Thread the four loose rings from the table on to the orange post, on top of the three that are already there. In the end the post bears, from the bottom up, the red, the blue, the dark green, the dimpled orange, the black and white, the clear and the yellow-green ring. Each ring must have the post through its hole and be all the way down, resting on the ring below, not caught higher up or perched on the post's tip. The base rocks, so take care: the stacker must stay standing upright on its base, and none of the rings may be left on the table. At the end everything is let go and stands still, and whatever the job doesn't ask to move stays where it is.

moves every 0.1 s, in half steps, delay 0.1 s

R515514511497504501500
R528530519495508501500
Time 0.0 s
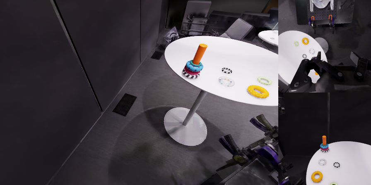C547 R581501308524597498411521460089e652430226

R546546533491512504500
R558560543488516505500
R560562544487516506500
R560564544484516507500
R558564543484516507500
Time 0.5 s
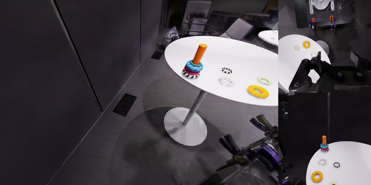C547 R590509314523597491408519466089e651430228

R558564543486516508500
R542550531489512507500
R542550531489512507500
R544550532488512509500
R552556537488514509500
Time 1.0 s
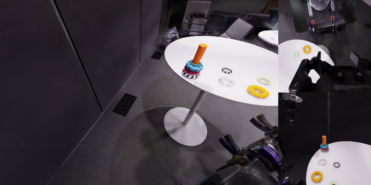C547 R600520321520596481404515474089e650429234

R542546531489512507500
R546550533489512507500
R545552535489514507500
R550558541486514508500
R541548533489512507500
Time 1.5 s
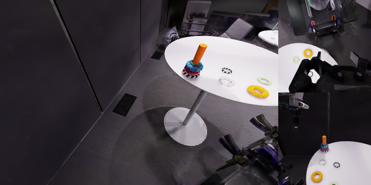C547 R610529327516595473402511482089e649429241

R542550536488512509500
R545550538488514509500
R551554543488516509500
R540542539489512507500
R541544542489512507500
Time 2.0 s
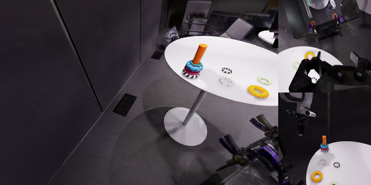C547 R620539332511593465401508491089e648429250

R540546546489514507500
R546552552489516507500
R539542545489512507500
R542546547489512507500
R543548550489514507500
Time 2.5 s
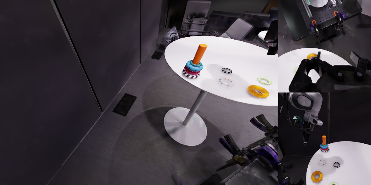C547 R629549338505591458400505499089e647431262

R550554554488516509500
R539544548489514507500
R543548550489514507500
R544552551489514507500
R550556554487516506500
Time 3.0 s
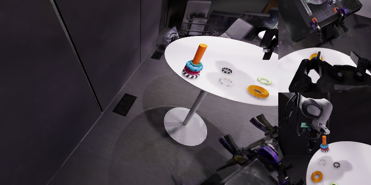C547 R637558345499588452400503508089e648435275

R541544545489512507500
R544548544487512506500
R544550544486514508500
R550556545484516507500
R541544537487512506500
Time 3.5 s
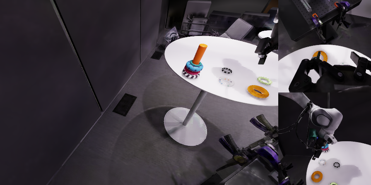C547 R646568351493585447401502517089e649442287

R543550538486514508500
R543554538486514508500
R549560540483516509500
R541548533486512508500
R539556529486512508500
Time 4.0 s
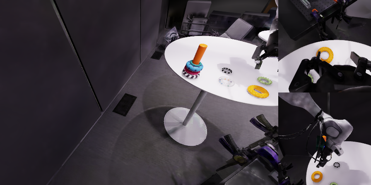C547 R655579357485580442403501526089e653452299

R534558524487514506500
R531558522487514506500
R528554519487512506500
R521536516490508506500
R513528510493506505500
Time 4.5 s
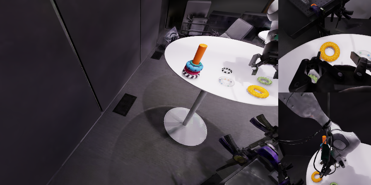C547 R661591359479576439406501533089e656462308

R507522504495504504500
R503518499
R502516497
R503514499
R504516500
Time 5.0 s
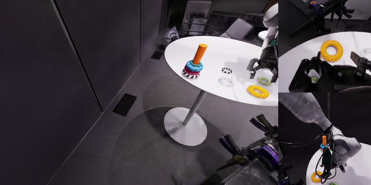C547 R662596358478574437406501535089e657466311

R504516500
R504518500
R504514500
R503510502
R503506502
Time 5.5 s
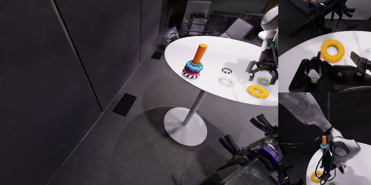C547 R662598357478574436406502535089e658468312

R502502504
R502500504
R502500504
R505500503
R503500502
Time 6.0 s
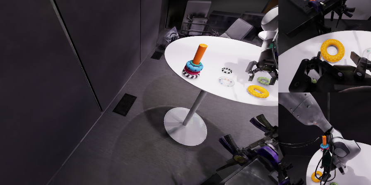C547 R662599358477574437406501535089e658468312

hold
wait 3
R497510494
R495520488502500501500
R493528480
R491532472
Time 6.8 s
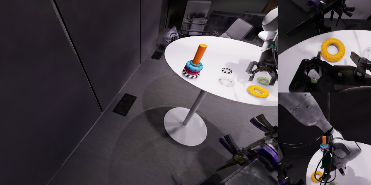C547 R663600358476575438407499536089e658468312

R488532468
R486530469
R486526471
R485522473
R486518476
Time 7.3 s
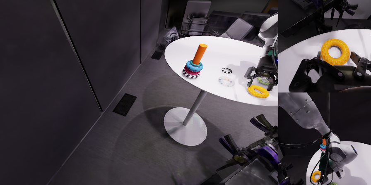C547 R662606353475575438407499536089e658469313

R487516479
R493508484
R497502489498498499500
R498500492
R498500492
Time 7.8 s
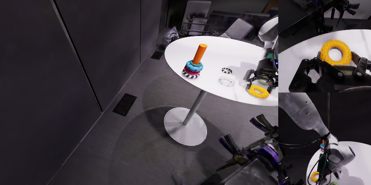C547 R661608351475574438407499536089e658469313

R498500492
R498500492
R498500492
R498500492
R499500495
hold
R501500498500500500460
R503498499501500498460
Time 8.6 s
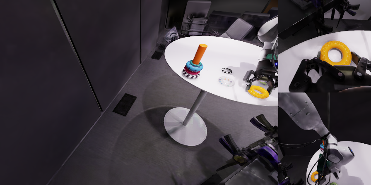C547 R660608350476574437406499535087e657469313

R503498499501500498460
R503498499501500498460
R503498499500500500460
R503498499500500500460
hold
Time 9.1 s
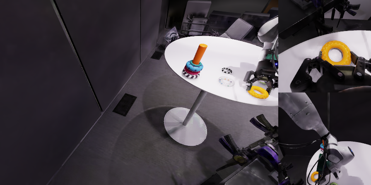C547 R660608350476574437406500535082e657468312

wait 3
R500476500
R499454502
R487416506500504500490
R473386510498508499490
R450368519498512499490
R429364526497516498490
R407374534496518500490
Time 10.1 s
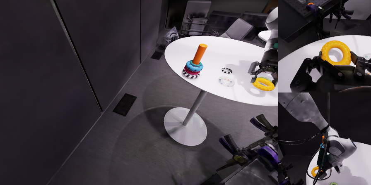C547 R658594353475575439407499537082e657461308

R392386539496518502490
R382400548496520502490
R380410556495520501490
R389424556495518501490
R400436553495516501490
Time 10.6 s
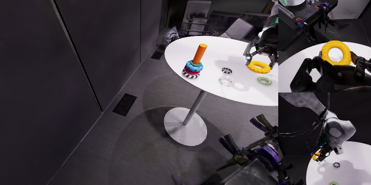C547 R640574361470576442411500546082e653454301

R408444551495516501490
R412448549494514503490
R409450549494514503490
R408452551494514503490
R406456552494514503490
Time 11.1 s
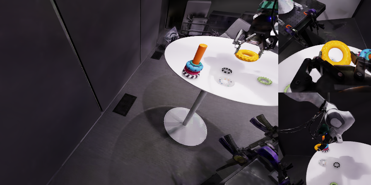C547 R625564369466576445415500552082e649453301

R405460553494514503490
R405464553494514503490
R404470555494512503490
R403474557491512504490
R400476558491512504490
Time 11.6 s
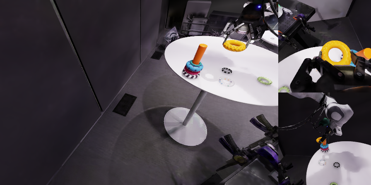C547 R610556376462577448419499558082e646455302

R402486559491512504490
R406494554493512505490
R415498551494510503490
R427502543492508502490
R444502533492506502490
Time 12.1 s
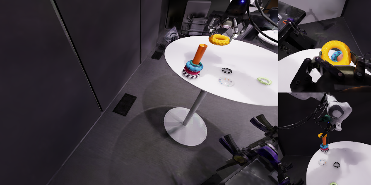C547 R595554384459577450422499563082e642460306

R452506528493504505490
R458508524493504505490
R460508521493504505490
R461508519493504505490
R460508516491502504490
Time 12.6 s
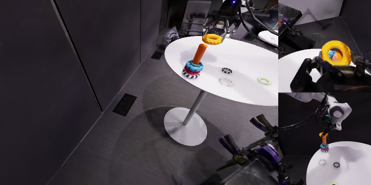C547 R590555388458577451423499564082e641465309

R461508515491502504490
R463508516494502503490
R464508514494502503490
R471504511494502503490
R474502508494502503490
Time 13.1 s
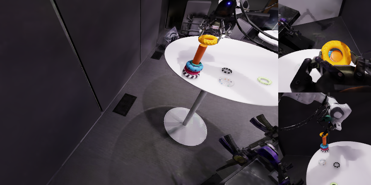C547 R587556390458576451424499564082e639468311

R478502506493502505490
R481500505493502505490
R483502506494502503490
R489500507
R493496508
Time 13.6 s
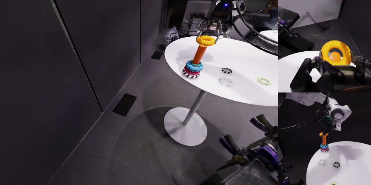C547 R584557390456574449424500565082e639471313

R497494505
R501492503
R503496499
R504498498
R504500498
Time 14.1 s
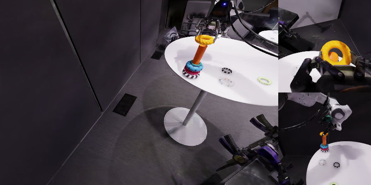C547 R583556391456574449424500565082e638472314

R504500498
R502500497
hold
hold
hold
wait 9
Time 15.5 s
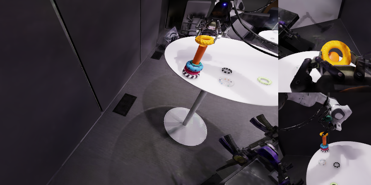C547 R584556391456574449424501565082e638472313

hold
hold
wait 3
R505506503
R509510505
R510512506
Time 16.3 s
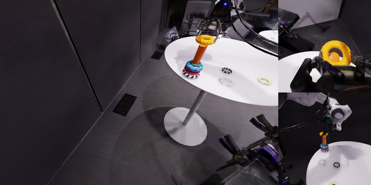C547 R584556390456574449424501565082e638472313

R508512507
R503510506
R501510505
R500510507
R500510507
R500510507
R500510507
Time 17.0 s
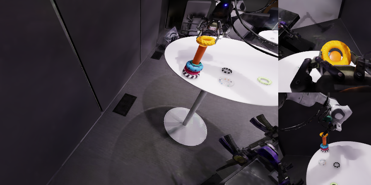C547 R585557390457574449425502566082e639472313

R500510507
R500510504
R500510504
R498512503
R496514502502498501490
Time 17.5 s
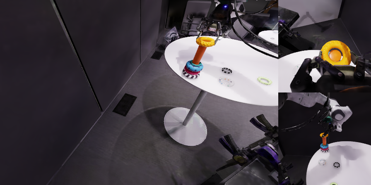C547 R585559391456574449424500565082e639472314

R495514504
R496516502
R496516502
R497516501
R496516500
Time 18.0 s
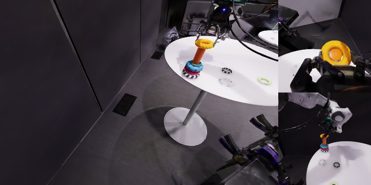C547 R586562391456574449424500565082e639473314

R496518500
R496516500
R496516500
R496518500
R497516498
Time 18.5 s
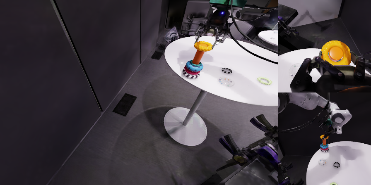C547 R585565391456574449424499565081e639475315

R497516498
R497518498
R497516498
R497516498
R497518498
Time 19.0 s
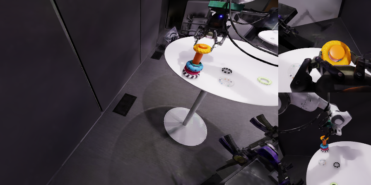C547 R585568391456574449424499565081e638476315

R496516500
R496516500
R496518500
R496516500
R497518501
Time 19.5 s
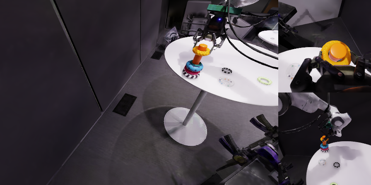C547 R585571391456574449424499565081e638477316

R496518500
R496516500
R496516500
R496518500
R497516501
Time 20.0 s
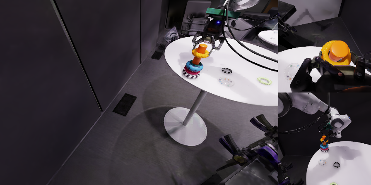C547 R585574391456574449424499565081e638479316

R497518501
R496518500
R496516500
R496518500
R496518500
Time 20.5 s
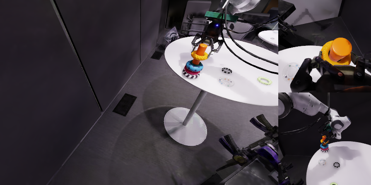C547 R585577391456574449424499565081e638480317

R496516500
R496518500
R497518501
R497516501
R496518500
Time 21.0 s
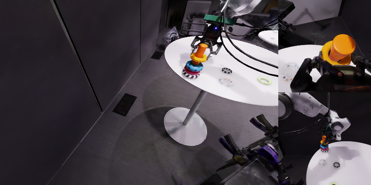C547 R586580391456574449424499565081e638481318

R495518501
R495516501
R496518500
R497518501
R497514501
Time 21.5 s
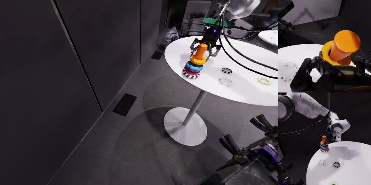C547 R586583391456574449424499565081e638483318

R496510502
R495506501
R495502501499500497514
R495502501499500497508
R495502501499500497508
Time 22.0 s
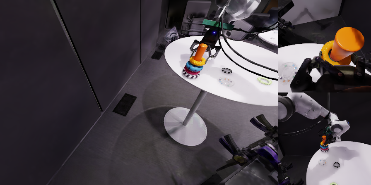C547 R586585391456574449424499565084e638483318

R495502501
R496502502
R496502502
R498500503
R500500504
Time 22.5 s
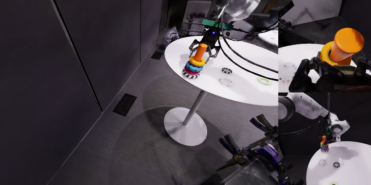C547 R585585391456574449424499565089e638484318

hold
hold
hold
hold
hold
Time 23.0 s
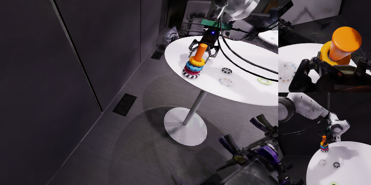C547 R585585391456575450424500565089e637484318

R502498497
R502498497
R502498497
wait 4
R506492506
R510484510
R520474518
R526466527
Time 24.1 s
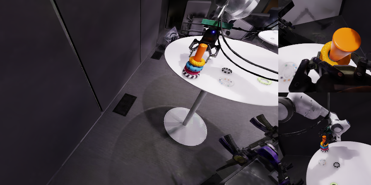C547 R586584391457574449424501565089e638484319

R552472530509496496500
R573482533518490492500
R569492524519488490500
R575500518525484489500
R582506515528482488500
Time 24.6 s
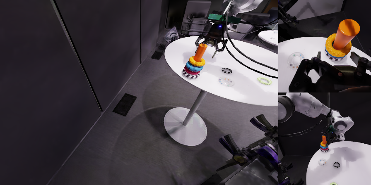C547 R596580397462579452422500563089e640483319

R579510507528482488500
R586516499530482487500
R591518495531480486500
R588516488529480486500
R590516485530480485500
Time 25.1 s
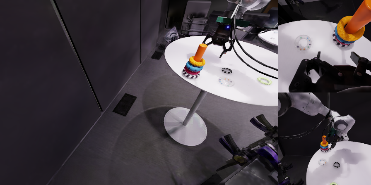C547 R611584402473589463417498555089e641477316

R591518483531480486500
R584518482529480486500
R586520478529480486500
R591522479530478485500
R584520479529480486500
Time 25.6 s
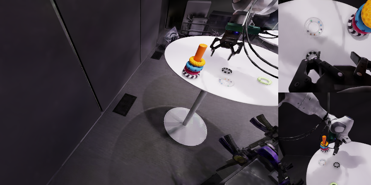C547 R627589404485596477412497547089e642470313

R582522478529478486500
R575522478527480485500
R566520478524480486500
R555516476520484489500
R543514478517486491500
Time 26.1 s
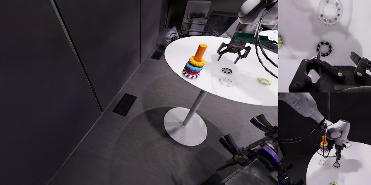C547 R641596405495599491407499538089e643466310

R533510480513488494500
R525508480509490496500
R522506482508490498500
R520504486508492498500
R520506486508492498500
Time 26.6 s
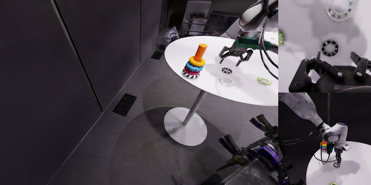C547 R645600404498600496406500535089e643465310

R520508486506492497500
R519508488506492497500
R518506489506492497500
R515502490505492499500
R512502491505494499500
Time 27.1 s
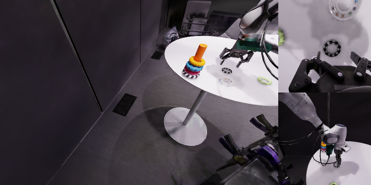C547 R647602404499600498406500534089e643465310

R512500491504494498500
R510500490503494499500
R510500490503494499500
R509498492
R505496491
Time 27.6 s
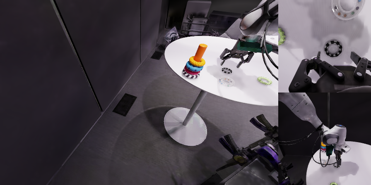C547 R648602403500600499405500532089e644465310

R501492494
R498490496
R497490498
R497494498
R497498498
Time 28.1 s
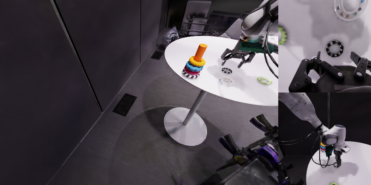C547 R649602403500600500405500531089e644464309

R497502498
R496504500
R497502501
hold
hold
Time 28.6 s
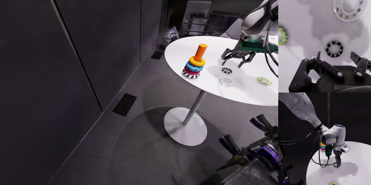C547 R648602402500600499405500531089e644464309

hold
R499514506
R496524511
R495536513
R495544516
R498542515
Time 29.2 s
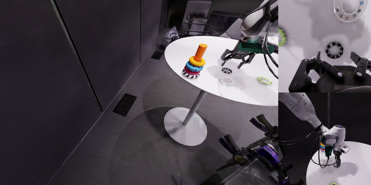C547 R648603401500600499405500531089e643464309

R502536513
R501526514
R500518516
R500514516
R499512518
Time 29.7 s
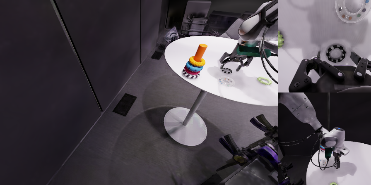C547 R648607401500600498405501531089e643467311

R499512518
R498512515
R500510512502500501460
R500508507502500501460
R502504504502500501460
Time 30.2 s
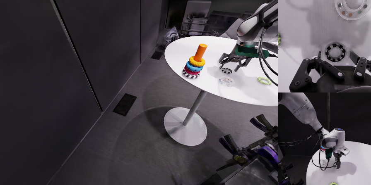C547 R648609403500600499405500531081e643468312

R502500501500500500460
R500498500500500500460
R499498497500500500460
R498498496500500500460
R498498496500500500460
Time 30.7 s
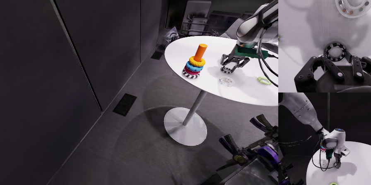C547 R648609403500600500405500531060e644468312

R500498496
R500498496
R502498497
R502498497
R500476496
R498452496
R482416492
R467384485
R443366474
R428356465
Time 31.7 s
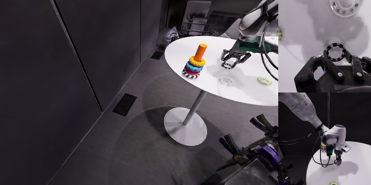C547 R645600406498600502405498530060e643464309

R420360459496502495490
R418366455494504494490
R418376455494504494490
R419380456495506493490
R416388458497506494490
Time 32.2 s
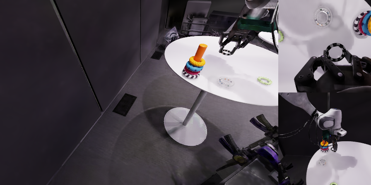C547 R627575403497600501404496529060e639452298

R411394458497506494490
R414416462497504494490
R419432465497504494490
R423446469497504494490
R454466480498506492490
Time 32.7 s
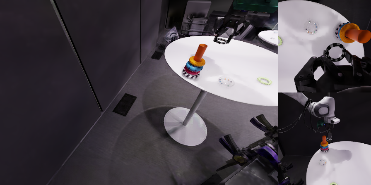C547 R608559397496600501404496529060e635445289

R451478485498506492490
R450486487498506492490
R445488487497506494490
R446490490497504494490
R465492493498504492490
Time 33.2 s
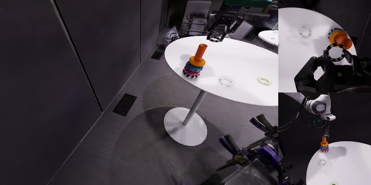C547 R596556394497600501404497529060e633445287

R473498498498506492490
R481504501498506492490
R480508502498506492490
R482508503498504492490
R482508503500504493490
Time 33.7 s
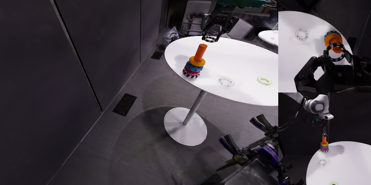C547 R590556393497600500404497529060e631445287

R485506503500504493490
R485504503500506493490
R485504505500506493490
R490504506500504493490
R496502507500504493490
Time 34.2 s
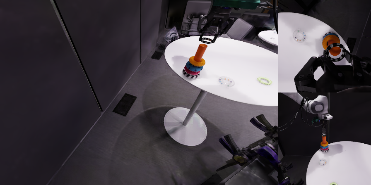C547 R587557392497600500404497529060e630446288

R500502507500504493490
R502500508500504493490
R502500508500506493490
R502500508500506493490
R501500505499504495490
hold
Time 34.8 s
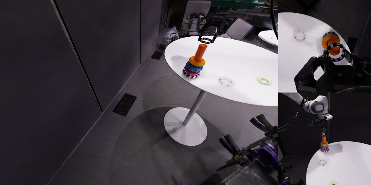C547 R587557392498600500405499530060e629446288

hold
hold
hold
hold
hold
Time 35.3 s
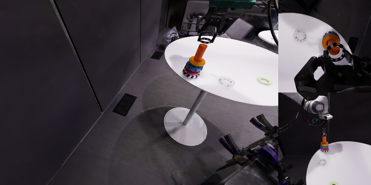C547 R586557393500600499405500531060e629447289

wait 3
R500506500
R500512500
R499514502
R499514502
R498512503
R498508503
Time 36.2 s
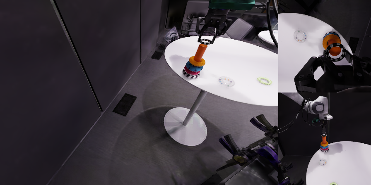C547 R587558393500600499405501531060e628448289

R497506505
R497506505
R497506505
R497506505
R497506505
R497506505
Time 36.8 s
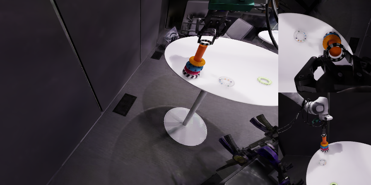C547 R587559393500600499405501531060e628448290

R498506503
R499510502
R497514501503500502490
R497514501
R499518497
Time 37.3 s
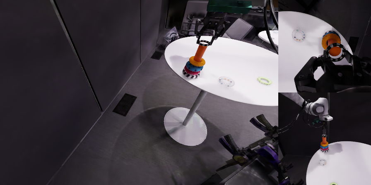C547 R586561394500600500405500531060e628449290

R500520493
R501518491
R501518491
R501520491
R501518491
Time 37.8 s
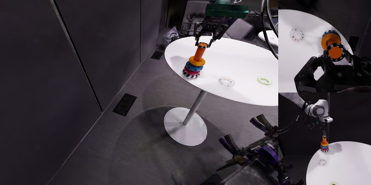C547 R586564395500600501405500531060e627450291

R501518491
R501518491
R501516491
R501518491
R499518490
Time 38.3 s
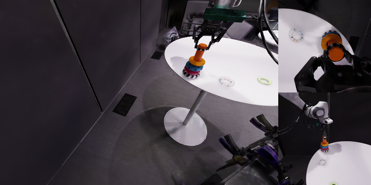C547 R586567395500600501405500531060e627451292

R499518490
R499518490
R499518490
R499516490
R499518490
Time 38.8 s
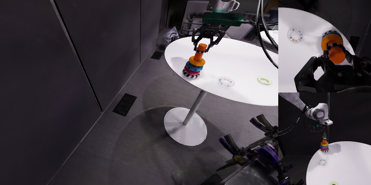C547 R586570395500600501405500531060e626452293

R499518490
R499516490
R499518490
R499518490
R499516490
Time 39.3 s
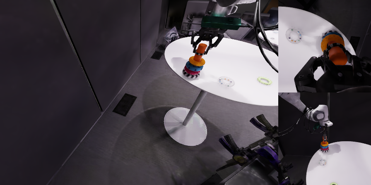C547 R587573395500600501405500531060e626453294

R499518490
R500518488497500501490
R500514488
R499510490
R498506492
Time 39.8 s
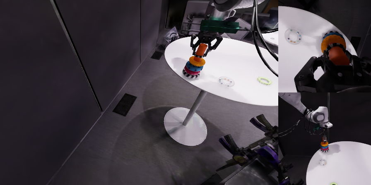C547 R587576394501600500405501531060e625454295

R500502493499500502530
R499502495499500502530
R499500495499500502530
R499500495499500502521
R499500495499500502513
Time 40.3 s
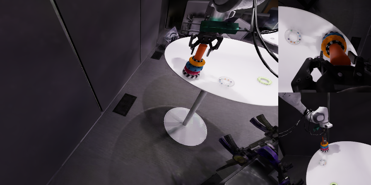C547 R587577394501600500405501531081e625454296

R499500495
R499500495
R500500496
R500500496
hold
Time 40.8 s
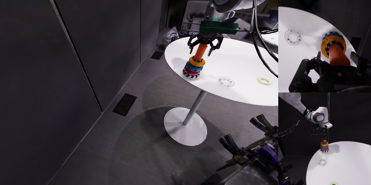C547 R586577394501600500405501531089e625454296

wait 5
R501496498
R501496498
hold
hold
hold
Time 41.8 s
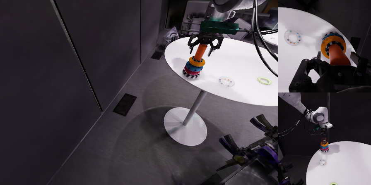C547 R586577393500600500405500531089e625454295

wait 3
R502492501
R502482501
R502462501
R501446498
R506414494498496499500
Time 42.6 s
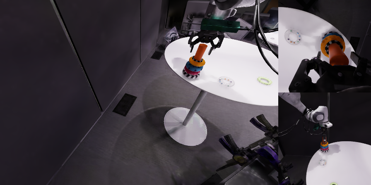C547 R586574394500600501405499531089e626453294

R509390492497490498500
R524372486497486498500
R538364483497484498500
R561400475498484496500
R578438464498484496500
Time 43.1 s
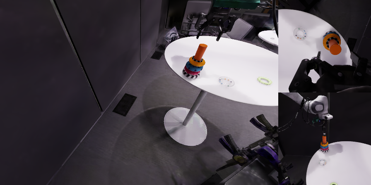C547 R589554393498600501403498525089e630445287

R587496458498484496500
R588536456498486496500
R584558458500486496500
R558548471502490497500
R552550474502490497500
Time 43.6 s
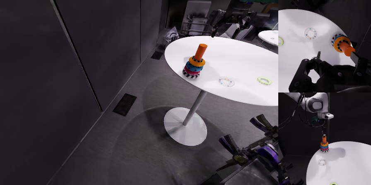C547 R603554386498600499401499516089e637440281

R551552479502488497500
R559558478502486497500
R550546485502490497500
R550550485504490498500
R549556487504490498500
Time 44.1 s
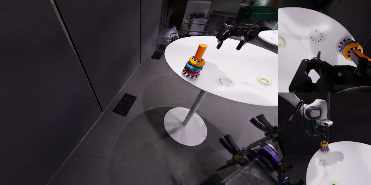C547 R612564381499600498400499510089e639439281

R555566485504488498500
R544552491501490498500
R543560493501490498500
R542566494501490498500
R545580494503488499500
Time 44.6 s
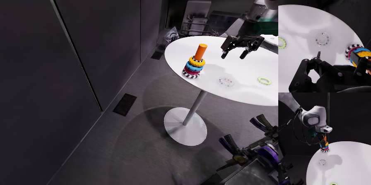C547 R620574376499600499400499503089e640440282

R535566499501490498500
R532572500501490498500
R528572504500490500500
R526572503502490501500
R525568505502492501500
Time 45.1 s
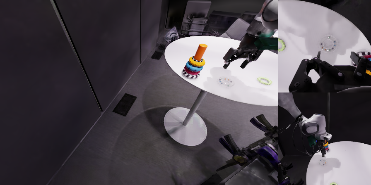C547 R627586373500600499400500496089e641443287

R516550509
R507544511
R502538513
R499536513
R501534514500498500500
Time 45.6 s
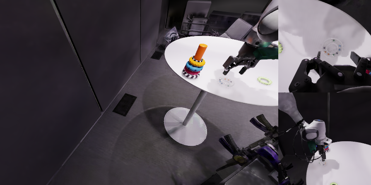C547 R630595372500600499400500494089e641446292

R502532513
R503530515
R502530517
R502530517
R501524519
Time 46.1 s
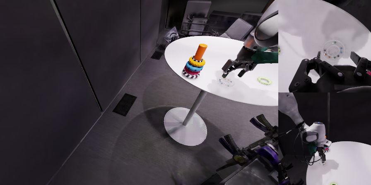C547 R631599371500600499400500493089e640448294

R498518520
R498514520
R497510521
R497510521
R497510521
R498510520
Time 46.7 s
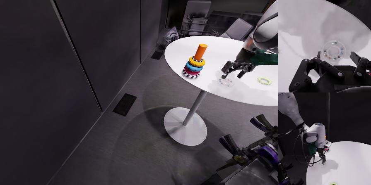C547 R631600371500600499400500493089e640449295

R498508515
R499506509
R500504504
hold
hold
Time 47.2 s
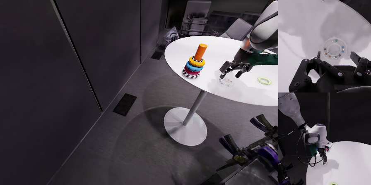C547 R630602374500600499400500493089e640450297

R501496498
R501496498
R502496497
R500496496
R499496497
R499496497
R499496497
R500496496
R500496496
R500496496
R500496496
R500498496
R500498496
R501500494
R500500496
hold
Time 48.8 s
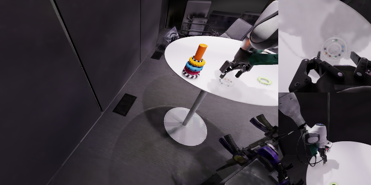C547 R630601374500600500400500493089e640450297

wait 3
R498512503502498501500
R497524510
R497532510
R498542511
R500548512
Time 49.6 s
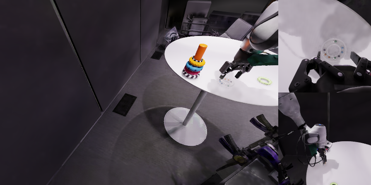C547 R630602373499600499400499492089e640451297

R502550513
R501546514
R501540519
R502528517
R503516515
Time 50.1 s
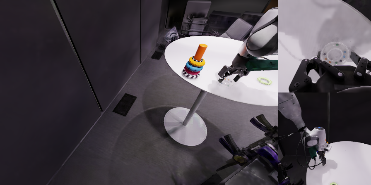C547 R630608372500600499400500492089e640453300

R503512515
R500512516
R500512516
R498514515
R500514516
R500514516
R500514516
R500514516
R499514513501500498460
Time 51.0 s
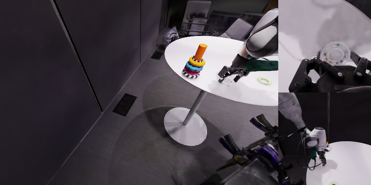C547 R631608372499600500400499492089e640454300

R500514512500500500460
R499510509500500500460
R500510504498500499460
R500510500498500499460
R501510498
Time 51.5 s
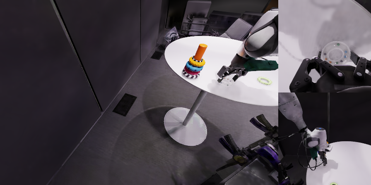C547 R631609374499600501400499492085e640454301

R500510496
R501510494
R501510494
R501486494
R500460496
R495418497
R488374500
R474336501
R480360495
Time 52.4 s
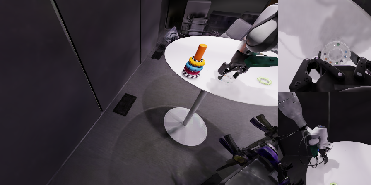C547 R629602376499600500400499492085e640452298

R472354493
R465358493
R452352500499504495490
R437346510499504495490
R427346515499504495490
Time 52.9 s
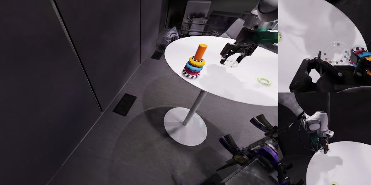C547 R621579380497600500401497490085e640443287

R413364523499504495490
R401380531499504495490
R403418532498506492490
R416450530498506492490
R430476529498506492490
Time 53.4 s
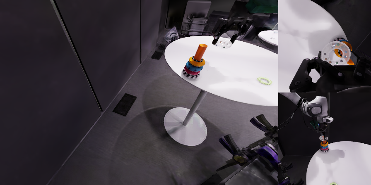C547 R602558386496600500401496490085e638440282

R447492527498506492490
R470494520498506492490
R479494516498506492490
R484492512500506493490
R483490509500504493490
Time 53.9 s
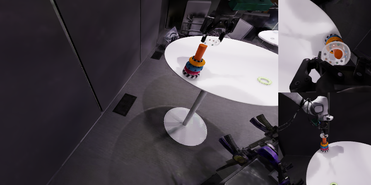C547 R592558390497600500401497490085e634444287

R483490506500504493490
R486490504500504493490
R489490503500506493490
R489488503501506491490
R489488503501506491490
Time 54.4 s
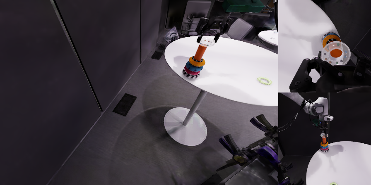C547 R588560392496600500401496490085e632447290

R493486500500504493490
R499484497500504493490
R505482496500504493490
R507482495500504493490
R507482495500504493490
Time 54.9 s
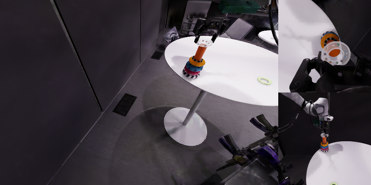C547 R585560393496600500401496490085e631448291

R508482493500504493490
R506482494500504493490
R504486493500504496490
R503490495
R504492493
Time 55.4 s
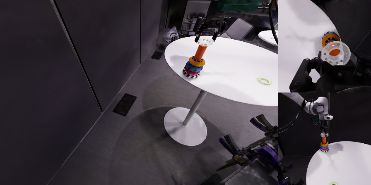C547 R586559393499600500400499492085e631448291

R507496495
R505498496
R505500496
R503502495
R501502494
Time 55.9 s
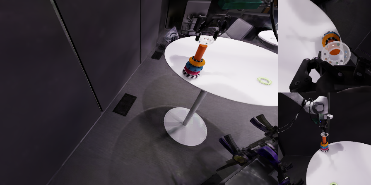C547 R586558393500600500400500493085e631447290

R500502496
hold
hold
hold
hold
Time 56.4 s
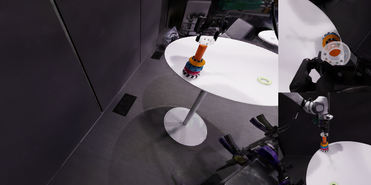C547 R586558392500600499400500493085e631447290

hold
R498506499
R499510497
R499510497
R498508499
R497506501
R496504502
R498504503
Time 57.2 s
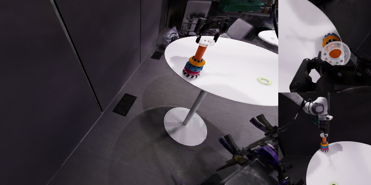C547 R587559391500600499400500492085e631447290

R497504505
R497504505
R497506505
R497506505
R497506505
R497512505
R496518507
R496520507
R496522507
R495526509
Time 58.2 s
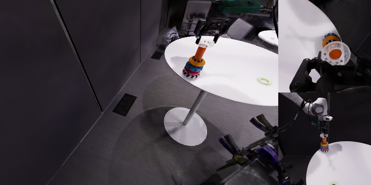C547 R587561391500600500400500492085e631447290

R495526509
R495528509
R494528510
R494526510
R495526509
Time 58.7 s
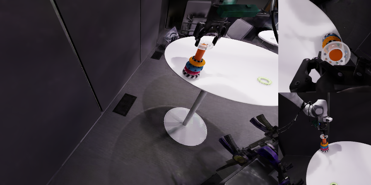C547 R587564391500600500400500492085e630448291

R495528509
R495526509
R495528509
R495528509
R495528509
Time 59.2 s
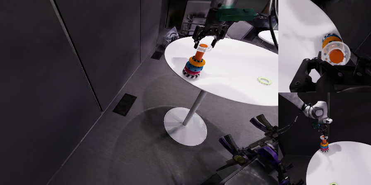C547 R587566391500600500400500492085e630449292

R495528509
R495528509
R495526509
R495528509
R496530507
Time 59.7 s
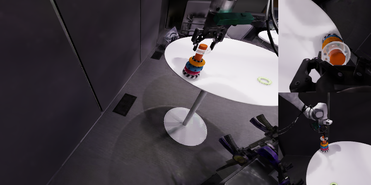C547 R587570391500600500400500492085e629450293

R496528507
R496528507
R495528509
R495526509
R496528507
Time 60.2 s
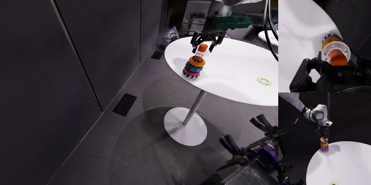C547 R587573391500600500400500492085e629451294

R497528505
R497526505
R496520507
R496516507
R496514507500500500514
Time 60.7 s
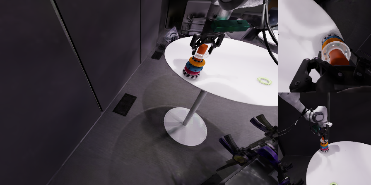C547 R587575391500600500400500492085e629452295

R496514507
R496512507
R496512507
R495508509
R495504509
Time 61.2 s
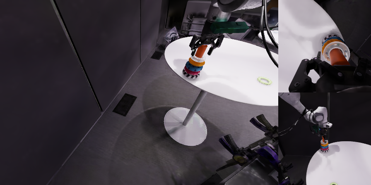C547 R587577391500600500400500492089e628452295

R495500509
R496498507
R498498503
hold
hold
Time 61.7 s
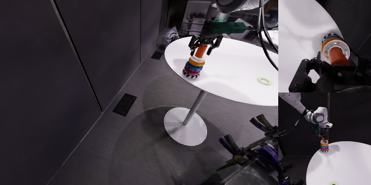C547 R586577392500600500400500492089e628453296

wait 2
R499488497
R501478498
R502460497
R503442495
R512410491
R520380486
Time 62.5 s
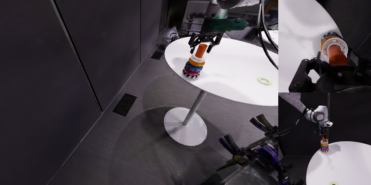C547 R586573393500600500400500492089e629452295

R548368481
R573364477
R597400473
R610438466
R614470459
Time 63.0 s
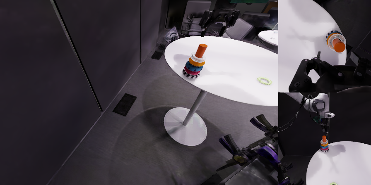C547 R594552394500600501400500494089e634445288

R583492460497494501500
R577504459497494501500
R578512462499494502500
R587518465501494503500
R573512470502494504500
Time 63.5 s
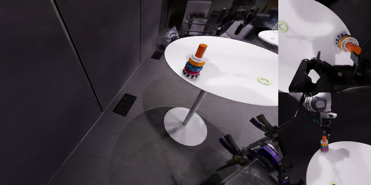C547 R610552391502600499400502494089e639441284

R575518470502496504500
R575522470501496505500
R583528467501494505500
R565522471501494505500
R565524471503496506500
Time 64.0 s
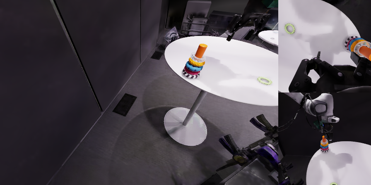C547 R624557389502600498400502494089e642440283

R565528471503496506500
R574534469503496506500
R560526472503496506500
R562528473503496506500
R563532474503496506500
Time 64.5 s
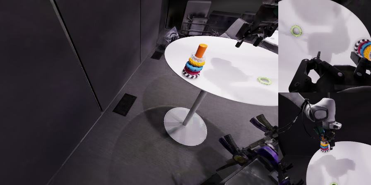C547 R637563387503600498400503494089e645440283

R571540474503496506500
R557532477503498506500
R560538479503498506500
R564542481503496506500
R574548480504496505500
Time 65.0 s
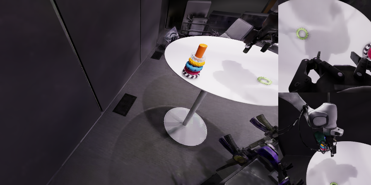C547 R649570384502600498400502494089e648440284

R558540483502496504500
R561542482
R563544483502498504500
R572548484504498505500
R559540486504498505500
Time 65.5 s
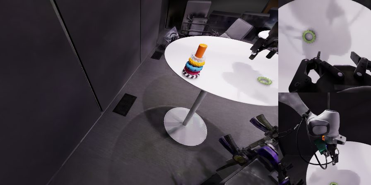C547 R661578382502600498400502493089e651442288

R562542485504498505500
R563546483504496505500
R570552483502496504500
R557542485
R559546486
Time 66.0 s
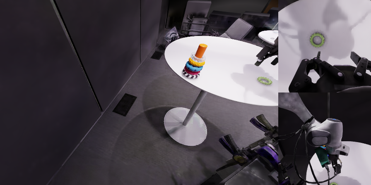C547 R674586380501600498400501493089e655445292

R557544489
R556544491505498503500
R554542494
R539530497
R528526500
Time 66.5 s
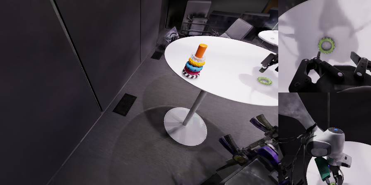C547 R684594377501600498400501493089e659449296

R521522503
R516522505504498505500
R516520505
R516518505
R516518505
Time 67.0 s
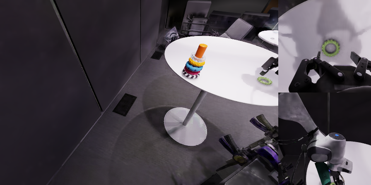C547 R687599377501600498400501493089e661451299

R514516504
R515516502
R512512503
R508508502
R505502503
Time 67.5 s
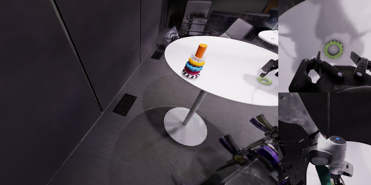C547 R689602376501600498400501493089e662453300

R502500504
R502498504
R504498505
R503498502
R503500499
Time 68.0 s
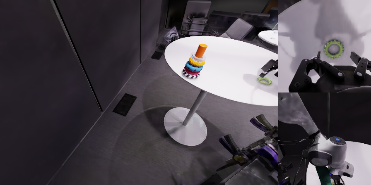C547 R689602377500600499400500493089e662454300

hold
hold
hold
hold
hold
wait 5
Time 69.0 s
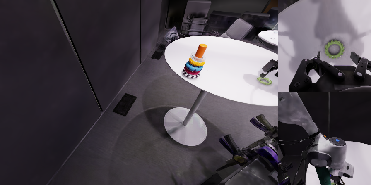C547 R690602377499600500400499492089e663454301

hold
R500508504
R499520509
R498530511
R498540511
R500536507
R501530505
R504520509
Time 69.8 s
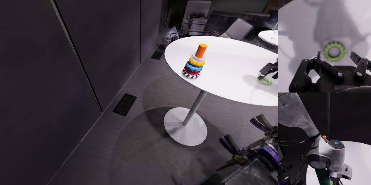C547 R689606376500600500400500492089e663456302

R503512511
R505508512
R504506514
R504506514
R502506513
R502506513500500500460
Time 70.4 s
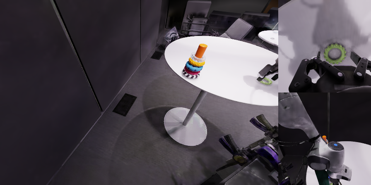C547 R689608376500600500400500493089e663457303

R503506511500500500460
R502506508500500500460
R501504503500500500460
R500502500500500500460
R499502497498500499460
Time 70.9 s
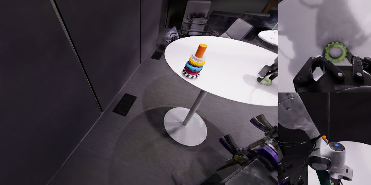C547 R689609378500600500400500493066e664458304

R499502497498500499460
R499502497498500499460
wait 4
R497478498
R494456499
R468426503
R446396506
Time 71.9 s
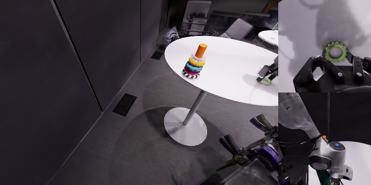C547 R689608378500600500400500492066e663457303

R417376508
R399370504
R386374497
R383384490
R384392489
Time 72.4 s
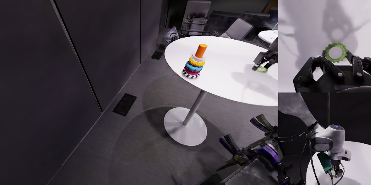C547 R672591384499600500400499491066e655449296

R387398488
R399410488
R412420489
R421428489
R450446490
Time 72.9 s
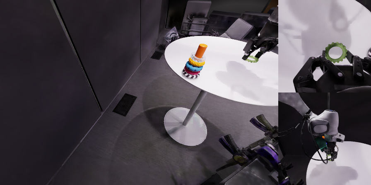C547 R650576385499600500400499491066e648443288

R450446494
R445444499
R432440502
R421436505
R416436505
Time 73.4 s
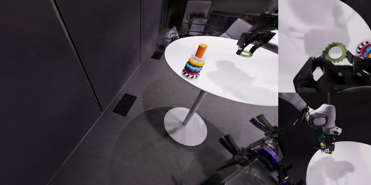C547 R637570386499600499400499491066e645441285

R416436505
R446450501
R447454504
R444456505
R430452506
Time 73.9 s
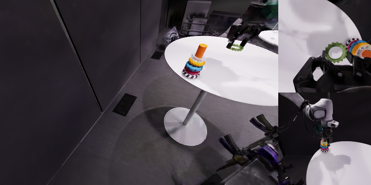C547 R623563388499600499400499491066e642440284

R416454509
R411460511
R411466514
R414478517
R422486520
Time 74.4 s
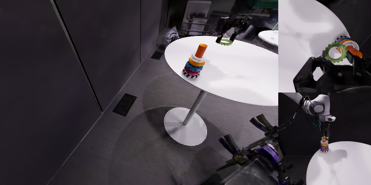C547 R606556389499600500400499491066e638441284

R432492518
R443494518
R466492515
R474494513
R480494511
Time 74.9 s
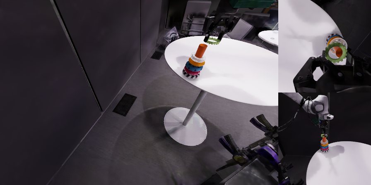C547 R593556391499600499400499491066e634444287

R479494509
R480494507
R483494506
R483494506
R485494505
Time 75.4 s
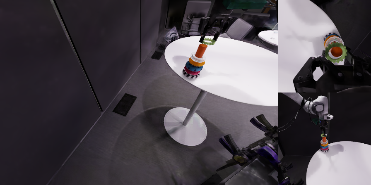C547 R589558392499600499400499491066e632446289

R485494505
R491492504
R497490505
R501488503
R503488502
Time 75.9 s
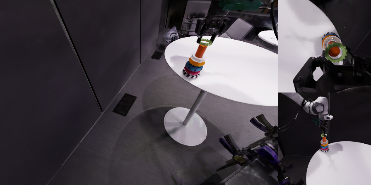C547 R586559392499600499400499491066e631447290

R503488502
R503488502
R502488501
R503492499
R501494498
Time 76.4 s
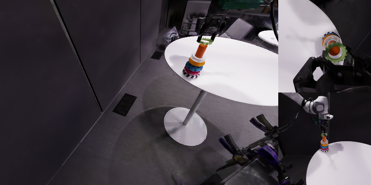C547 R586558393500600499400500492066e631447290

R502496497
R502498497
R502498497
R502498497
R502498497
R504498498
R504498498
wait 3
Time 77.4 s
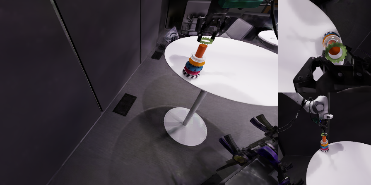C547 R586557393500600499400500493066e631447290

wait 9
R499504502
R501510503
R501510503
R500510504
R497508505
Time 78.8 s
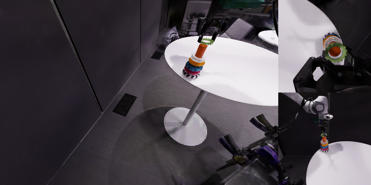C547 R587557392501600499400501493066e631447290

R496508507
R496508507
R496508507
R496508507
R495510509
R496510507
R496510507
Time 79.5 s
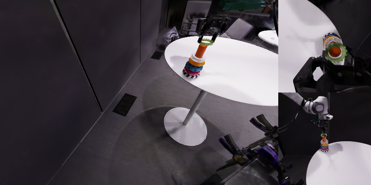C547 R587558392501600499400500493066e631447290

R498514508502498501490
R497520510503498502490
R497520510
R498524508
R498524508
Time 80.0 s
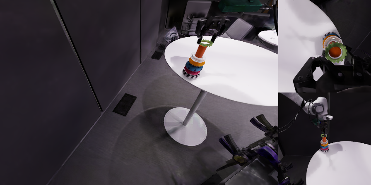C547 R587560392500600500400500493066e631447290

R498522508
R498524508
R498524508
R498522508
R499524506
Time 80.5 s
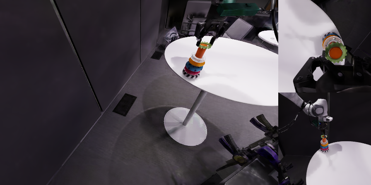C547 R587562392500600501400500493066e631448291

R499526506
R499524506
R498524508
R498524508
R498522508
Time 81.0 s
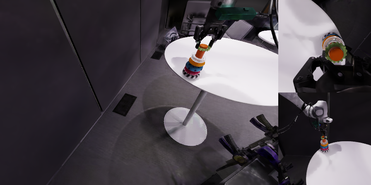C547 R587565392500600501400500493066e630449292

R498524508
R500526507
R500524507
R500524507
R499524506
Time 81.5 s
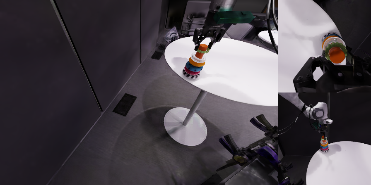C547 R587568392500600501400500493066e630450293

R499522506
R499524506
R500526504498500499490
R500522504
R499518506
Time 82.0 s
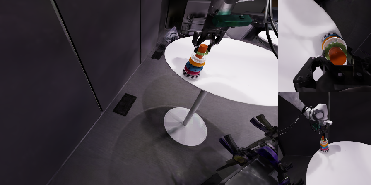C547 R587571392500600500400500493066e630451294

R498512508500500500524
R498510508500500500524
R498508508500500500524
R498508508500500500516
R498508508500500500507
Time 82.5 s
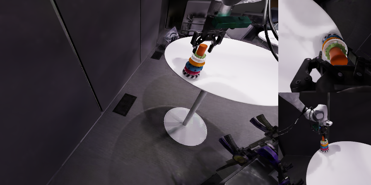C547 R587572391500600500400500493085e629451294

R497506510
R497502510
R498500508
R499498506
hold
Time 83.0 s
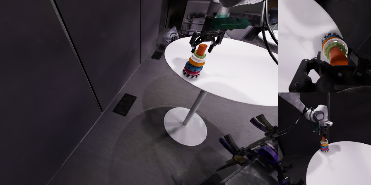C547 R587573392500600500400500493089e629452295

hold
hold
hold
hold
hold
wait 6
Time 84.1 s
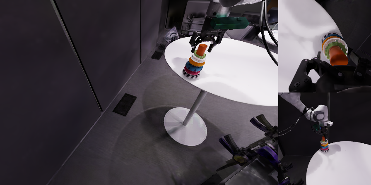C547 R587573393500600500400500493089e629452295

hold
R500488500
R500478500
R500458500
R501440498
R502406497
R503380495
R502372492
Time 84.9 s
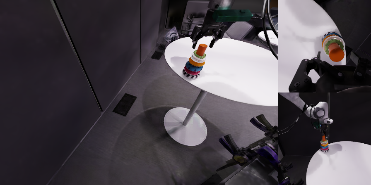C547 R586565394500600499400500493089e630450293

R503376490
R503416490
R502456492
R501488494
R501502494
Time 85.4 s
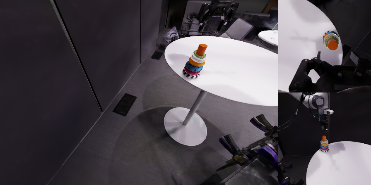C547 R587547393500600500400500493089e632445287

R500504496
R500504496
R499504495
R499504495
R498504496
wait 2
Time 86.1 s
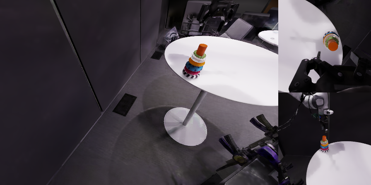C547 R587548393501600499400501492089e632445287

hold
hold
hold
hold
hold
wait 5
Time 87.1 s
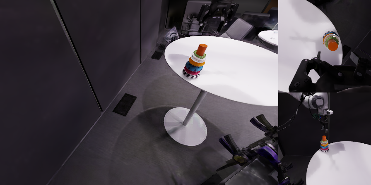C547 R587548393500600500400500492089e632445287

hold
hold
hold
hold
hold
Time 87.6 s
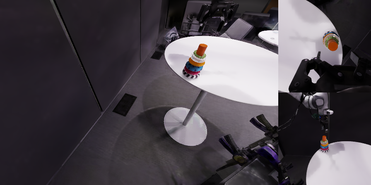C547 R587548393500600500400500492089e632445287

done
